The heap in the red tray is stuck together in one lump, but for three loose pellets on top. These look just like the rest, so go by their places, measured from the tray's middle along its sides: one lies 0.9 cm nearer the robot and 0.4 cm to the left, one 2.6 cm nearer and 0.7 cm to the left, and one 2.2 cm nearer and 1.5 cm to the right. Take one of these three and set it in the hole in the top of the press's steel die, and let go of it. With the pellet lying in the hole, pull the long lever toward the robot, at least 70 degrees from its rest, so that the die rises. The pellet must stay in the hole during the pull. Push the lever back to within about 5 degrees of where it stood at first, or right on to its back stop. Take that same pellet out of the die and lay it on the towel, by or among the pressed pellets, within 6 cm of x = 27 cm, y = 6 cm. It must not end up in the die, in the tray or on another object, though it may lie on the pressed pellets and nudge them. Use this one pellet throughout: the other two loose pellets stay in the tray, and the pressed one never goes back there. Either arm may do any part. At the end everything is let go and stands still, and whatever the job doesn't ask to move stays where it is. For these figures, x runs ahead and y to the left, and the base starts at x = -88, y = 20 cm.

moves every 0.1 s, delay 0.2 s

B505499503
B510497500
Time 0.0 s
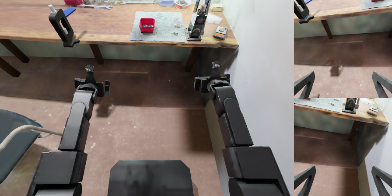C560 R575627356508551585599485501099e582604239 L439629354491553584599516500100e433605236

B514496499
B518494499
B519493499
B519493499
B519493499
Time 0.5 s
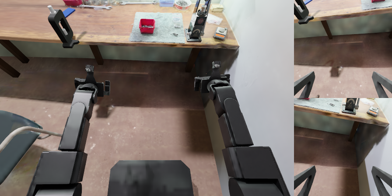C561 R575629352508551585599485500099e581607234 L438631350491553584599516500100e432607232

B519493499
B519493499
B519493499
B519493498
B520494498
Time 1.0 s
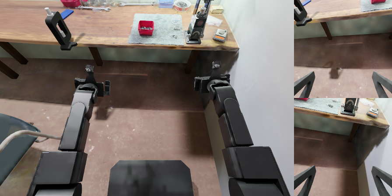C560 R573628356507551585599485501099e581606238 L437630353491553584599516501100e431606235

B520494498
B520494498
B519493498
B519493498
B519493498
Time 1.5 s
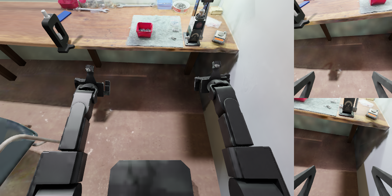C561 R576631352507551585599485502099e584609234 L440633348490553584599516501100e434609230

B519493499
B519493498
B519493498
B519493498
B519493498
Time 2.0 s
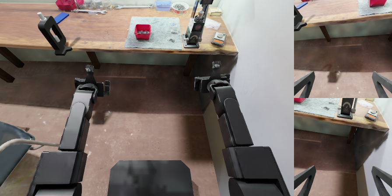C560 R577628352507551585599485501099e585606234 L441630349491553584599516501100e436607231

B519493499
B519494499
B519494498
B520494498
B520493498
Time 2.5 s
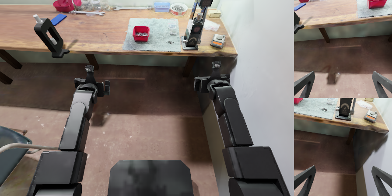C560 R576628358506551586599485502099e586606240 L440630353490553584599516502100e436607236

B520493498
B519493498
B519493498
B519493498
B519493498
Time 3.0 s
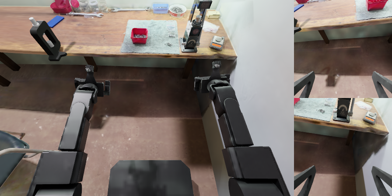C560 R575625357507551585599485501099e582603239 L439627355491553584599516501100e432603237

B519493498
B519493499
B519493499
B519493499
B519493498
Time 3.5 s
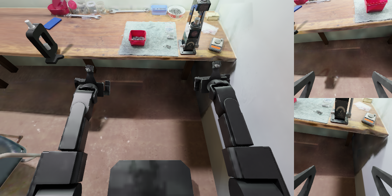C560 R575630354507551585599485502099e584607236 L439631350490553584599516501100e434608232

B519494498
B519494498
B520494498
B520493498
B520493498
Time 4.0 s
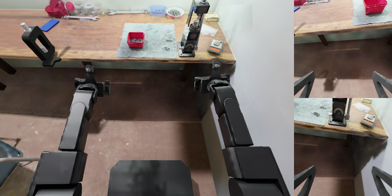C560 R576626353507551585599485502099e584604235 L440628349490553584599516502100e435604231

B519493498
B519493498
B519493499
B519493499
B519493498
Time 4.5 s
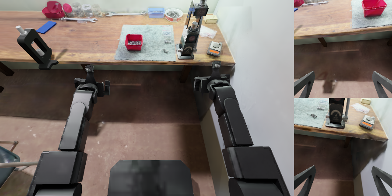C561 R573632352508551585599485500099e580610233 L437634349491553584599516500100e431610232

B519493498
B519493498
B519494498
B519494499
B519494498
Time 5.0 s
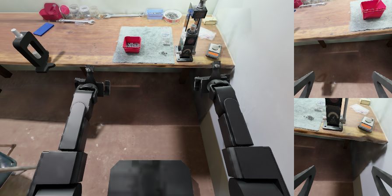C560 R574630356507551585599485502099e583608238 L438632352490553584599516502100e433608234

B519493498
B519493498
B520493498
B520493499
B520493498
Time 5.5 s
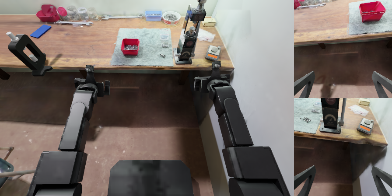C560 R574627353507551585599485501099e582604235 L438629349490553584599516501100e432605231

B519493498
B519493498
B519493498
B519493499
B519493499
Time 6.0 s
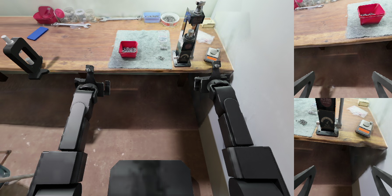C560 R578625356507551585599485501099e585603237 L442627352491553584599516501100e436603235

B519494498
B519494498
B519494498
B520493498
B520493499
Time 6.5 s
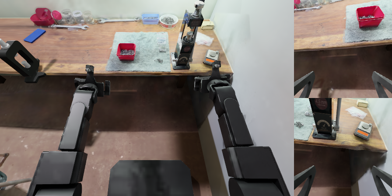C560 R575629352507551585599485501099e583606234 L439631348491553584599516501100e433607231

B520493499
B520493498
B519493498
B519493498
B519493498
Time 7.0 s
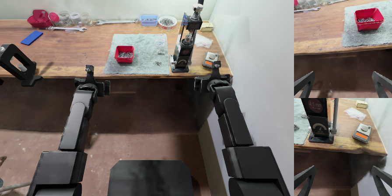C560 R577627355507551585599485501099e584605237 L440629351491553584599516501100e435606234

B519493498
B519493498
B519494499
B519494498
B519494498
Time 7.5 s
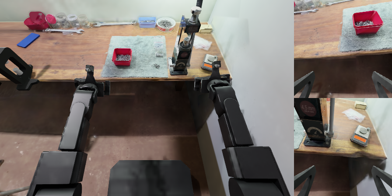C560 R576628355508551585599485501099e584606237 L440630352491553584599516501100e434606235

B519493498
B519493499
B519493498
B520493498
B520493498
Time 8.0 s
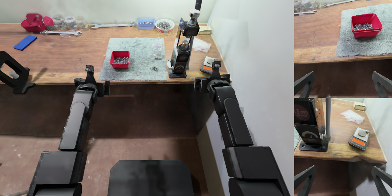C560 R574628356507551585599485501099e582605238 L438629352490553584599516501100e433606235

B520493498
B519493499
B519493499
B519493498
B519494498
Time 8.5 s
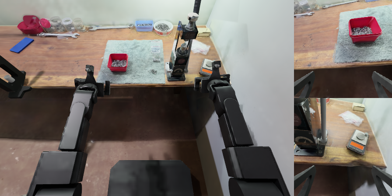C560 R579628356509551585599485499099e584606238 L443630355492553584599516499100e435606238

B519494498
B519494498
B519493499
B519493498
B520493498
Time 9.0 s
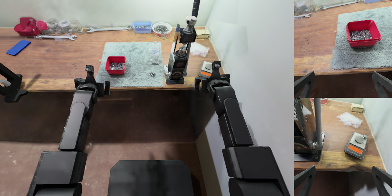C561 R572630352507551585599485502099e581607234 L436632348490553584599516502100e431608230

B520493498
B520493498
B519493498
B519493498
B519493498
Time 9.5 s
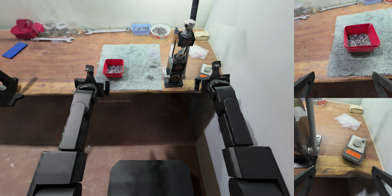C561 R575634353507551585599485501099e582611235 L439636349491553584599516501100e433612232

B519494499
B519494499
B519494498
B519493498
B519493498
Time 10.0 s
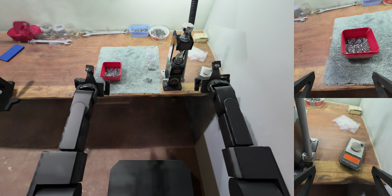C561 R574628351508551585599485499099e580606233 L438630350492553584599516499100e430606232

B519493498
B520493498
B520493498
B520493499
B519493499
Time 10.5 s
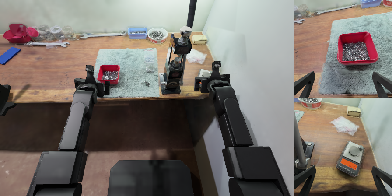C560 R576625354508551585599485500099e582603236 L440627353492553584599516499100e432603235

B519493498
B519494498
B519494498
B519494498
B519493498
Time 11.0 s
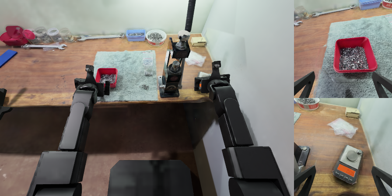C561 R575629353506551585599485502099e584607235 L439631349490553584599516502100e434607231

B519493498
B519493499
B515495499
B510496499
B506498499
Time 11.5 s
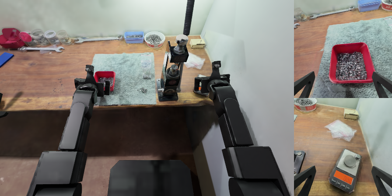C560 R575623354507551585599485502099e583601235 L439625350490553584599516502100e433602231

hold
hold
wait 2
L502500503499500499500e499499504
L506500510497498496500e494497515
L512500520494497493500e489493531
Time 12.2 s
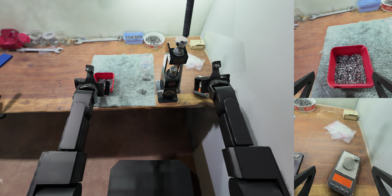C560 R571627356508551585599485500099e578605238 L435629353491554584599516500100e427604239

L515500529490497492500e482486547
L511503530485495492500e477479556
L509509523479495493500e475473560
L503512516476493494500e475467560
L492512508474490497500e476462557
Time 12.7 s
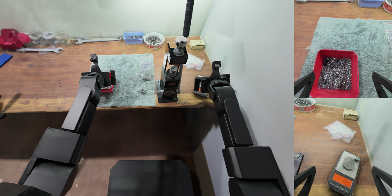C560 R571627356508551585599485500099e578605238 L444630363497573568599496509100e421597257

L482510501474489499500e478459551
L475506496475488500500e480460543
L471503493478487501500e483464534
L472500494484488502500e487471524
L478501495490492503500e491481514
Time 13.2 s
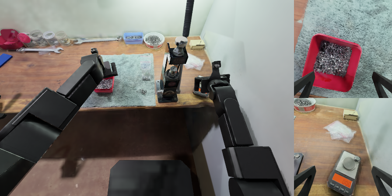C560 R571627356508551585599485500099e578605238 L441633363496596528595495531100e413582279

L486502497496497502500e495492505
L491503498
L492503499
L492502499
L492503499
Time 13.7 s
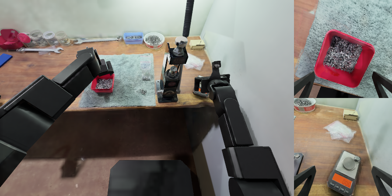C560 R571627356508551585599485500099e578605238 L437633362493598521593499537100e410575284

L493503499
L496502499
hold
hold
hold
L500502500497500499460
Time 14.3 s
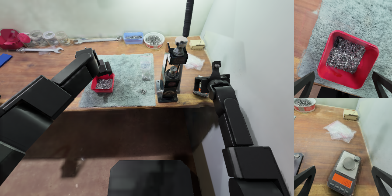C560 R571627356508551585599485500099e578605238 L435633361492598520593500538100e410575285

L500503501495500498460
L499503504493499498460
L502503505492500497460
L503508506492500496474
L508513505492500496489
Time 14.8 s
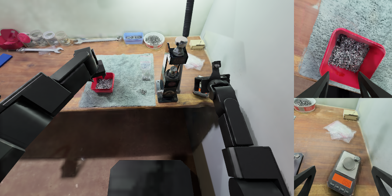C560 R571627356508551585599485500099e578605238 L432635361495599510592501538034e411573287

L510519503493500497500e515493516
L509522503495500498500e515494515
L504521502
L507521501
L510516500
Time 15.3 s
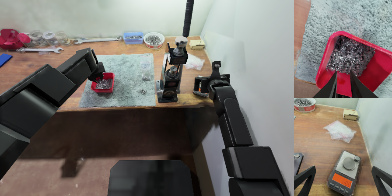C560 R571627356508551585599485500099e578605238 L432644362499600501592501538022e414570292

L511511500
L511505501
L511502501
L512500502
L512501501
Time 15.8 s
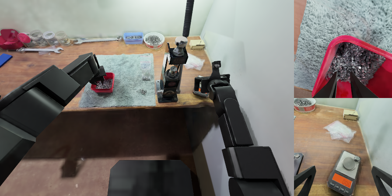C560 R571627356508551585599485500099e578605238 L431648362498600500592502539022e417571293

L512500502
L510500501
L505500501
hold
hold
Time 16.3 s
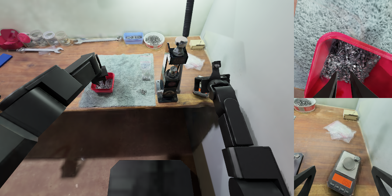C560 R571627356508551585599485500099e578605238 L434649362499600500593501538022e419571294

hold
L502503500
L503506500
L503508498
L501509498
L499509498
L499508498
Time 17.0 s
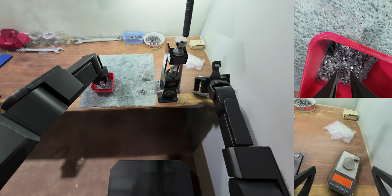C560 R571627356508551585599485500099e578605238 L436650363499600501593500537022e420571294

L499506498
L500504498499500500495
L499502499500500500495
L499502499500500500495
L498502499500499500495
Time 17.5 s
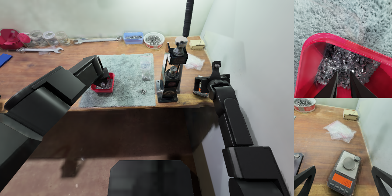C560 R571627356508551585599485500099e578605238 L436652362500600500593500537018e421572294

L498501499500499500495
L498501499499500500495
L498501499500500500495
L497502498500500501495
L498501499500500500495
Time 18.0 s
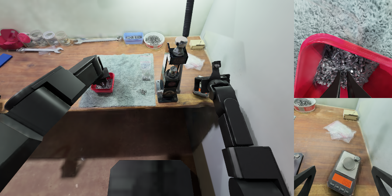C560 R571627356508551585599485500099e578605238 L436652362500600501593500537007e421572294

L498499501
hold
hold
hold
L500500500500500500507
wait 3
R499495500500500500460 L500493502501500500500
R498490500501500501460 L499486505503501501500
R496476501502499501472 L499470507507503501500
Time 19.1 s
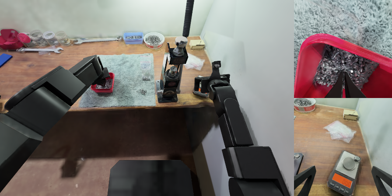C560 R571627356508552585599485500085e578605238 L436652362500600500593500538003e419572293

R495467501502499502492 L498458505509504501500
R493455502505499503500 L507450501514507501500
R493449502505499503500 L519447497518509502500
R494444503506499503500 L539456489520511501500
R494440505507499503500 L550465484520512501500
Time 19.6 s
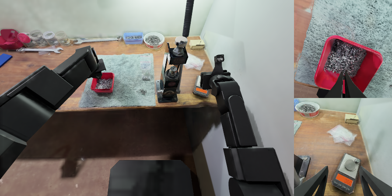C560 R568615355505552585599488502055e578605239 L436633364497598517594497535003e411572288

R494440505507499503500 L556475478519512501500
R494441504507499503500 L554477477519511501500
R494442504506499503500 L555477477519511500500
R493442503506499503500 L557477477519511500500
R493441504507499503500 L562478476518511500500
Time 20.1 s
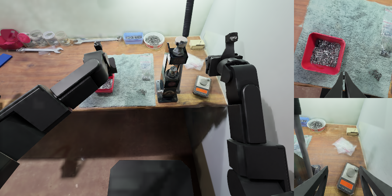C560 R565592355501548588600492503055e578604245 L455618357496586551598493520003e409578280

R492443503506499503500 L563478475517511499500
R489445505506499504500 L561478475518511499500
R485445508506498504500 L558478475518510500500
R479451515505498504500 L558480474517510500500
R475456521505498503500 L558479475517511500500
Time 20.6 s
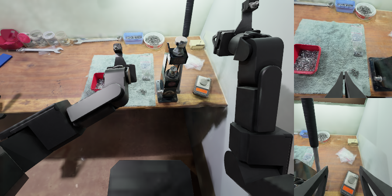C560 R562568357498544590600496504055e576600258 L479607348501564577600494504003e418585278

R467469528503498502500 L557481475517510500500
R465482533 L557482476517510500500
R464493537 L562488486515509500500
R464497539 L564494497513507501500
R470501533 L553503508509504502500
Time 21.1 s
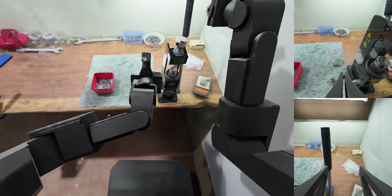C560 R550553370496539592600498505055e568594275 L505595340513535593599497487003e432590278

R473502527 L542508512505503502500
R481501519e497490514 L524510512
R485499514e501491512 L515507510501500501500
R491498508 L508501506
R498499504 L504500503
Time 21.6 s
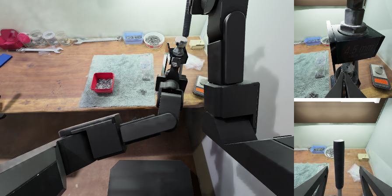C560 R539554381495540592600499506055e562589283 L523598344518526595598500482003e446593279

R499499502 L503499501
R499498502 L503498501
R499498502 L503498500
R499498502 L503498500
R499498501 L503498501
R499498501 L502499501
hold
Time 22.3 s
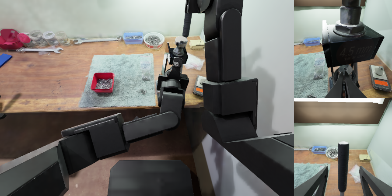C560 R538554382495540592600499506055e562588285 L523598344518526595598500482003e448593279

hold
hold
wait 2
L501500502
L502499504
L502500507
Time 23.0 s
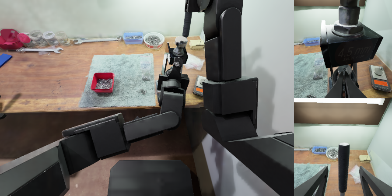C560 R538553383495540592600499506055e562588285 L524598344518526595598500482003e448593280

L502501508
L501501508
L501503507
L502502507
L501503507
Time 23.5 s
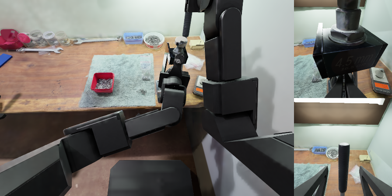C560 R538553383495540592600499506055e562588285 L525598348518526595598500482003e449592281

L500502505
L499501502
hold
hold
hold
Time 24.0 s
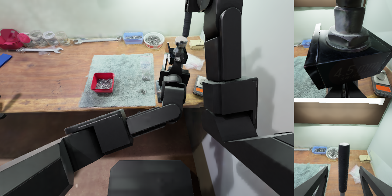C560 R538553383495540592600499506055e562588285 L525598350517526595598500482003e450592281

L501502500
L501504500
L501506500
L500508499
L500507498
L500505498
L500504498
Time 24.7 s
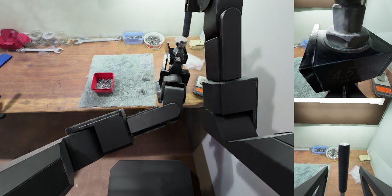C560 R538553383495540592600499506055e562588285 L525599351518525595598500482003e450592281

L500504498
L500504498
L500504498
L500504498
L500502498
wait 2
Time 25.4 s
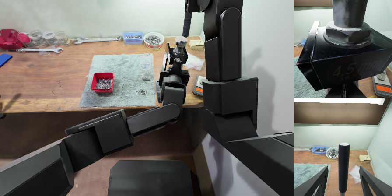C560 R538553383495540592600499506055e562588285 L525600350518525595598500482003e450592281

hold
L500500500500500500515
L500500500500500500515
L500500500500500500510
hold
hold
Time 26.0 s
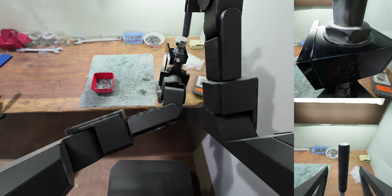C560 R538553383495540592600499506055e562588285 L525600350518525595598500482017e450592281

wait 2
R500503506 L500498497
R500506512 L500496495
R500509518 L498494487
R499511521 L498493480
R499512523 L486494472
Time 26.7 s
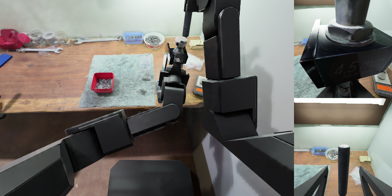C560 R538555386495539592600499506055e563587287 L525599349516526595599501483017e448593280

R498513523e505489512 L469496470
R498510518e506490510 L453498478
R500508512498500499500 L450498486
R500504505498500500460 L460496492
R499502502499500500460 L469497494
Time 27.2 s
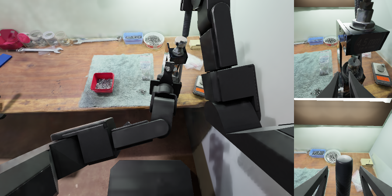C560 R538559396495540592600499506055e564583290 L512597338517526595598500482017e439594276

R499499501500500500471 L485496497
R500499500500500500486 L491498499
R500499500500500500486 L495499500
R500499500500500500486 L496499500
L496499500
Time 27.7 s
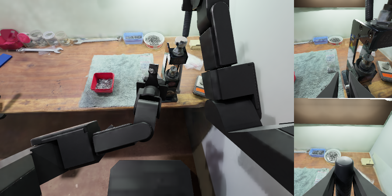C560 R538559396495540591600499506028e564583291 L505596337518526595598500482017e429593274

L496499500
L495500500
L497501500
hold
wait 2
R500495492503500501490
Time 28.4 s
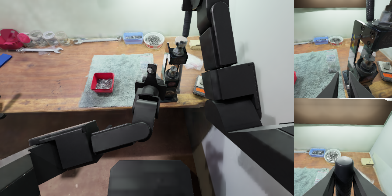C560 R538559396495540591600499506028e564584289 L504596337518526595598500482017e428593274

R501491483505500501490
R502485465510500501490
R502477452514500501490
R504476438518500501490
R505477431519500501490
R505481425520500500490e515532443
R505485424519499500490e515529439
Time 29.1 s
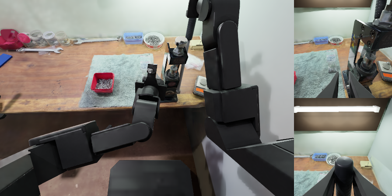C560 R539552376495521598600501505027e566593275 L504596337518526595598500482017e428593274

R505491423519499500490
R505495422519500500490
R505501422518500500490
R505506423517500500490
R505512425517499500490
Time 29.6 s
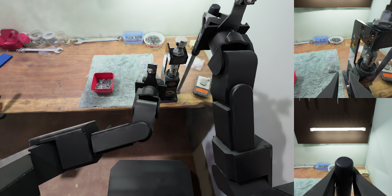C560 R541549342495489599600501505027e570604243 L504596337518526595598500482017e428593274

R505517426516499500490
R505522429514500499490
R505526431514500499490
R504531434514500499490
R504535438514499500490
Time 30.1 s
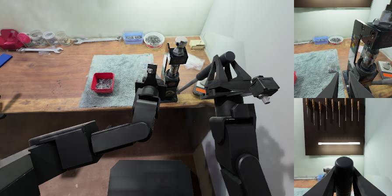C560 R543558309496458591600501505028e576601202 L504596337518526595598500482017e428593274

R504539442513499500490
R503543444513500500490
R503541452511500499490
R502539460508500499490
R502530471505500499490
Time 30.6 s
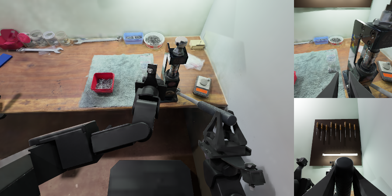C560 R544575283496434575600501506028e580591180 L504596337518526595598500482017e428593274

R501525478502500499490
R501516486
R500510490
R500506492
R500506492
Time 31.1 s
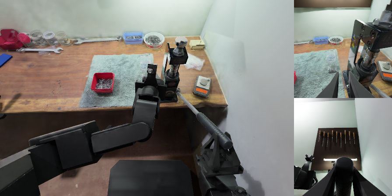C560 R545582276496427568600501506027e580589178 L504596337518526595598500482017e428593274

R500506492
R500506492
R500505494
R500504495
R500504495
R500497501496500499490
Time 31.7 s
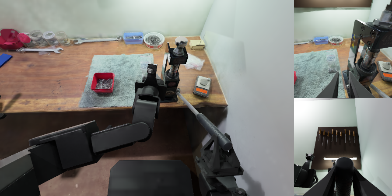C560 R545583275496428569600501506028e580589177 L504596337518526595598500482017e428593274

R499490507494500499490
R498475520491500499490
R498463532491500499490
R498454543490500499490
R498449552489500499490
R497452558489500499490
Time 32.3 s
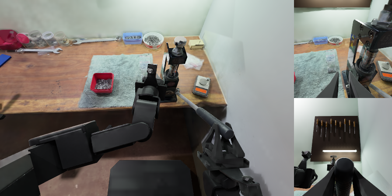C560 R544574285495445583600500506028e580590180 L504596337518526595598500482017e428593274

R497456559489500499490
R497462562489500499490
R498466563489501500490
R498471565488502500490
R498475567488502499490
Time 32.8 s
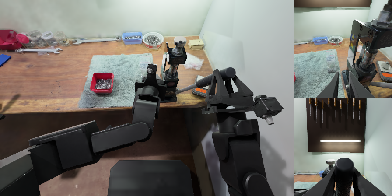C560 R542556314492471595600499508028e578601207 L504596337518526595598500482017e428593274

R498481570488502499490
R498485572487502499490
R499491573486502499490
R498495574485501499490
R498502574484501499490
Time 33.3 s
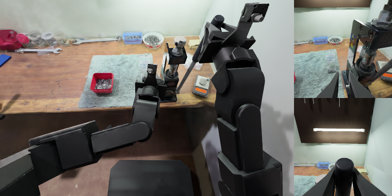C560 R540549346493498600600499507028e571603249 L504596337518526595598500482017e428593274

R499506575484501499490
R499513573484501499490
R499517572483502499490
R499520563484502499490
R500521555486501499490
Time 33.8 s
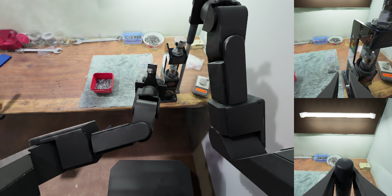C560 R538552379493526596600499507028e568592278 L504596337518526595598500482017e428593274

R500517539490501499490
R500514528493501499490
R500508514496500500490
R500504506
R499501502
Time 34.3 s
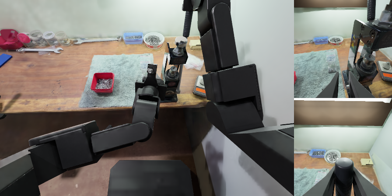C560 R538559396495540592600499506028e565583290 L504596337518526595598500482017e428593274

R499501502
R499501502
R499501502
hold
hold
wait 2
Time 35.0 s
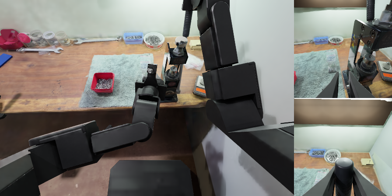C560 R538559396495540591600499506028e565582291 L504596337518526595598500482017e429593274

R500500500500500500530 L509500501
R500500500500500500530 L518500503
R500497497501501500523 L535499506
R500494494502500500504 L547502507
R500490485 L546502518
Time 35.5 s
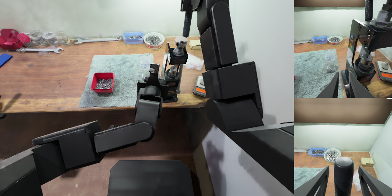C560 R538560396495542591600499506056e565582291 L509597336518527595598499482017e434593275

R500484477 L538504529
R501485472 L519507533501499503500
R502488472 L506506532501498502500
R503490477e510506491 L499505523500498502500
R504490482e511504494 L500503516
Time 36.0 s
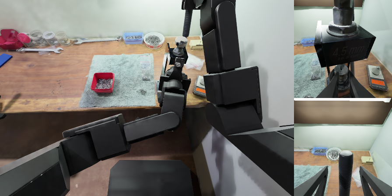C560 R537555388494541591600500507056e565584289 L525599346520526595598499480017e449593279

R502495489 L504499510
R499499493 L503498507
R498503495 L502498505
R498503495 L501498505
R498502495 L501498505
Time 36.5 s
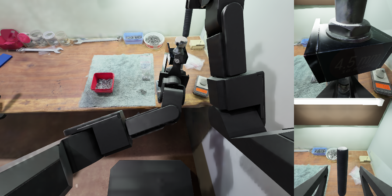C560 R539552384495540592600500505056e567585288 L525600349518526595598500481017e449592280

R498502496 L501498505
R500501497 L502498503
L502500501
hold
hold
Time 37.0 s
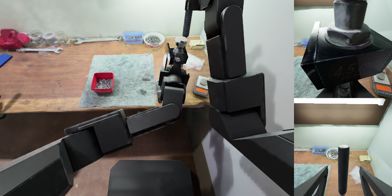C560 R539553383495539592600499506056e567586287 L525599350518526595598500481017e450592281

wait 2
L500503500
L499506501
L499507501
L499506499
L500504498
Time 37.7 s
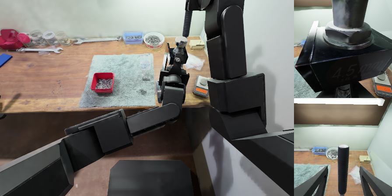C560 R539553383495539592600499506056e568586287 L525600351518525595598501481017e450592281

L500504499499499500495
L500504499499500500495
L500503499500500500495
L498503499500500500495
L498504498499500500495
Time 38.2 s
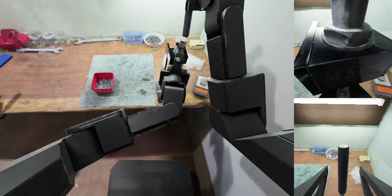C560 R539553383495539592600499506056e568586287 L525599351518525595598500481012e450592281

L498504498499500500495
L498503499
L499503498
L500502498
L499502498
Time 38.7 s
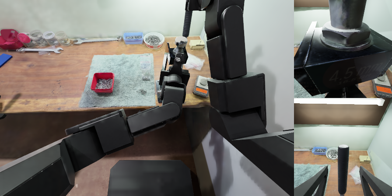C560 R539553383495539592600499506056e568586287 L526599351518524595598500481003e450592281

L500502499500500500507
L500502499
L500502499
L500502499
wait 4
L500495500
L500489501
L501488501
L501487501
L500487495
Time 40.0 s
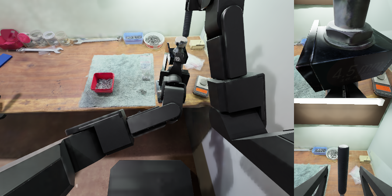C560 R539553383495539592600499506056e568586287 L525599350517528595598500482003e450592281

L499486490503501500500
L495486477502501499500
L490488471501501500500
L476502477492501500500
L464513487485501501500
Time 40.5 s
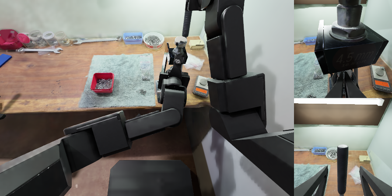C560 R539553383495539592600499506056e568586287 L522599342515530594599501484003e446592280

L452517498483498502500
L451516503483498502500
L458514508484498501500
L462515512484498502500
L468517519483498502500
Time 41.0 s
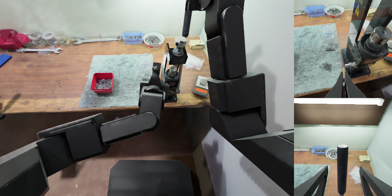C560 R539553383495539592600499506056e568586287 L502616336512565575599499485003e431590279

L470517526484497503500
L470520534485496505500
L472524535483496505500
L473528536482496505500
L475529538483495505500
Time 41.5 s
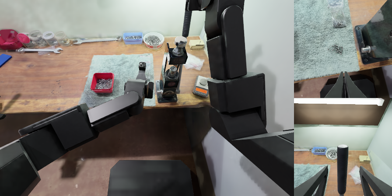C560 R539553383495539592600499506056e568586287 L491632340509590543599497487003e425586282

L483529532488496504500
L493527525492497503500
L498522515495498502500
L500515514
L502505514
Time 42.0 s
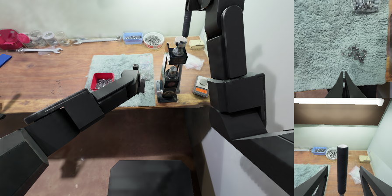C560 R539553383495539592600499506056e568586287 L482650348501598520600500492003e429582287

L504500511501500500500
L506496510
L507493511
L507491511503501499500
L507490512503501499500
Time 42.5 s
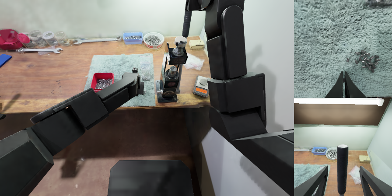C560 R539553383495539592600499506056e568586287 L481654349500598518600501493003e431583288

L507490511503501499500
L506491510503500499500
L503495506
L501498502
L500499502
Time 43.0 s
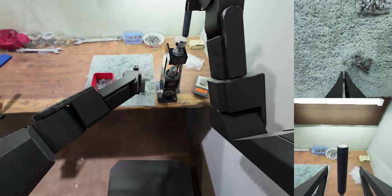C560 R539553383495539592600499506056e568586287 L482652351501598520600500493003e432582289

L500499502
L500499501
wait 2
L501504500
L501508500
L500510499
L498510497
L497508496499500500514
L498506496499500500511
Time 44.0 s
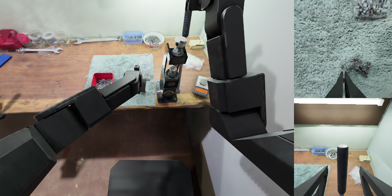C560 R539553383495539592600499506056e568586287 L483653352501598522600500492003e433582289

L498504496499499500507
L498504497
L498504497
L498504496
L498496495
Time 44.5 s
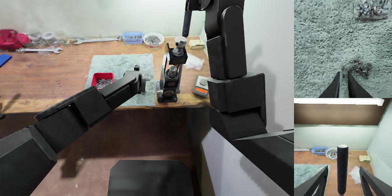C560 R539553383495539592600499506056e568586287 L483653353502597522600500492014e433582289

L499488492
L502470488
L499458485
L499462488502503500500
L502469491502504500500
L501481496502502500500
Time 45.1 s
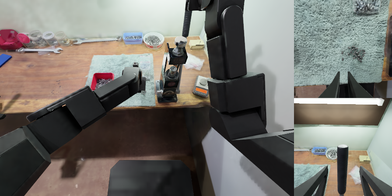C560 R539553383495539592600499506056e568586287 L483642346502598519600499494014e429581289

L498489502503502500500
L494496502
L493498502
L494498502
L495498501
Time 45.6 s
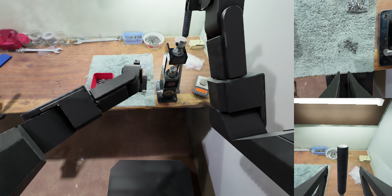C560 R539553383495539592600499506056e568586287 L485637345503598519600499493014e426580289

L496498501
L498498501
hold
hold
hold
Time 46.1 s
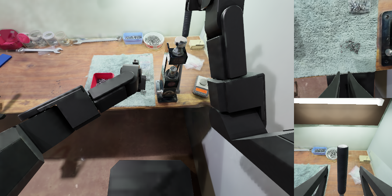C560 R539553383495539592600499506056e568586287 L484637345502598520600500492014e425580289

hold
hold
hold
hold
hold
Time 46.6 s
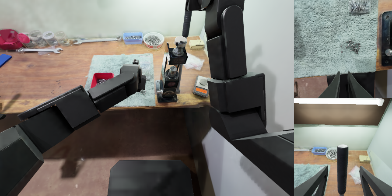C560 R539553383495539592600499506056e568586287 L483637345502598521600500492014e425580289

hold
hold
hold
hold
hold
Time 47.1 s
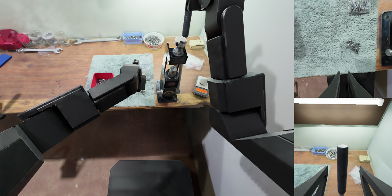C560 R539553383495539592600499506056e568586287 L483637345502598521600500492014e425580289

hold
hold
hold
hold
hold
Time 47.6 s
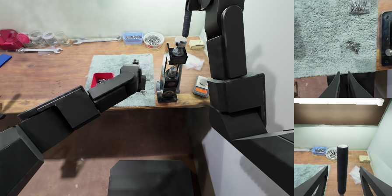C560 R539553383495539592600499506056e568586287 L483637345502598521600500492014e425580289

done
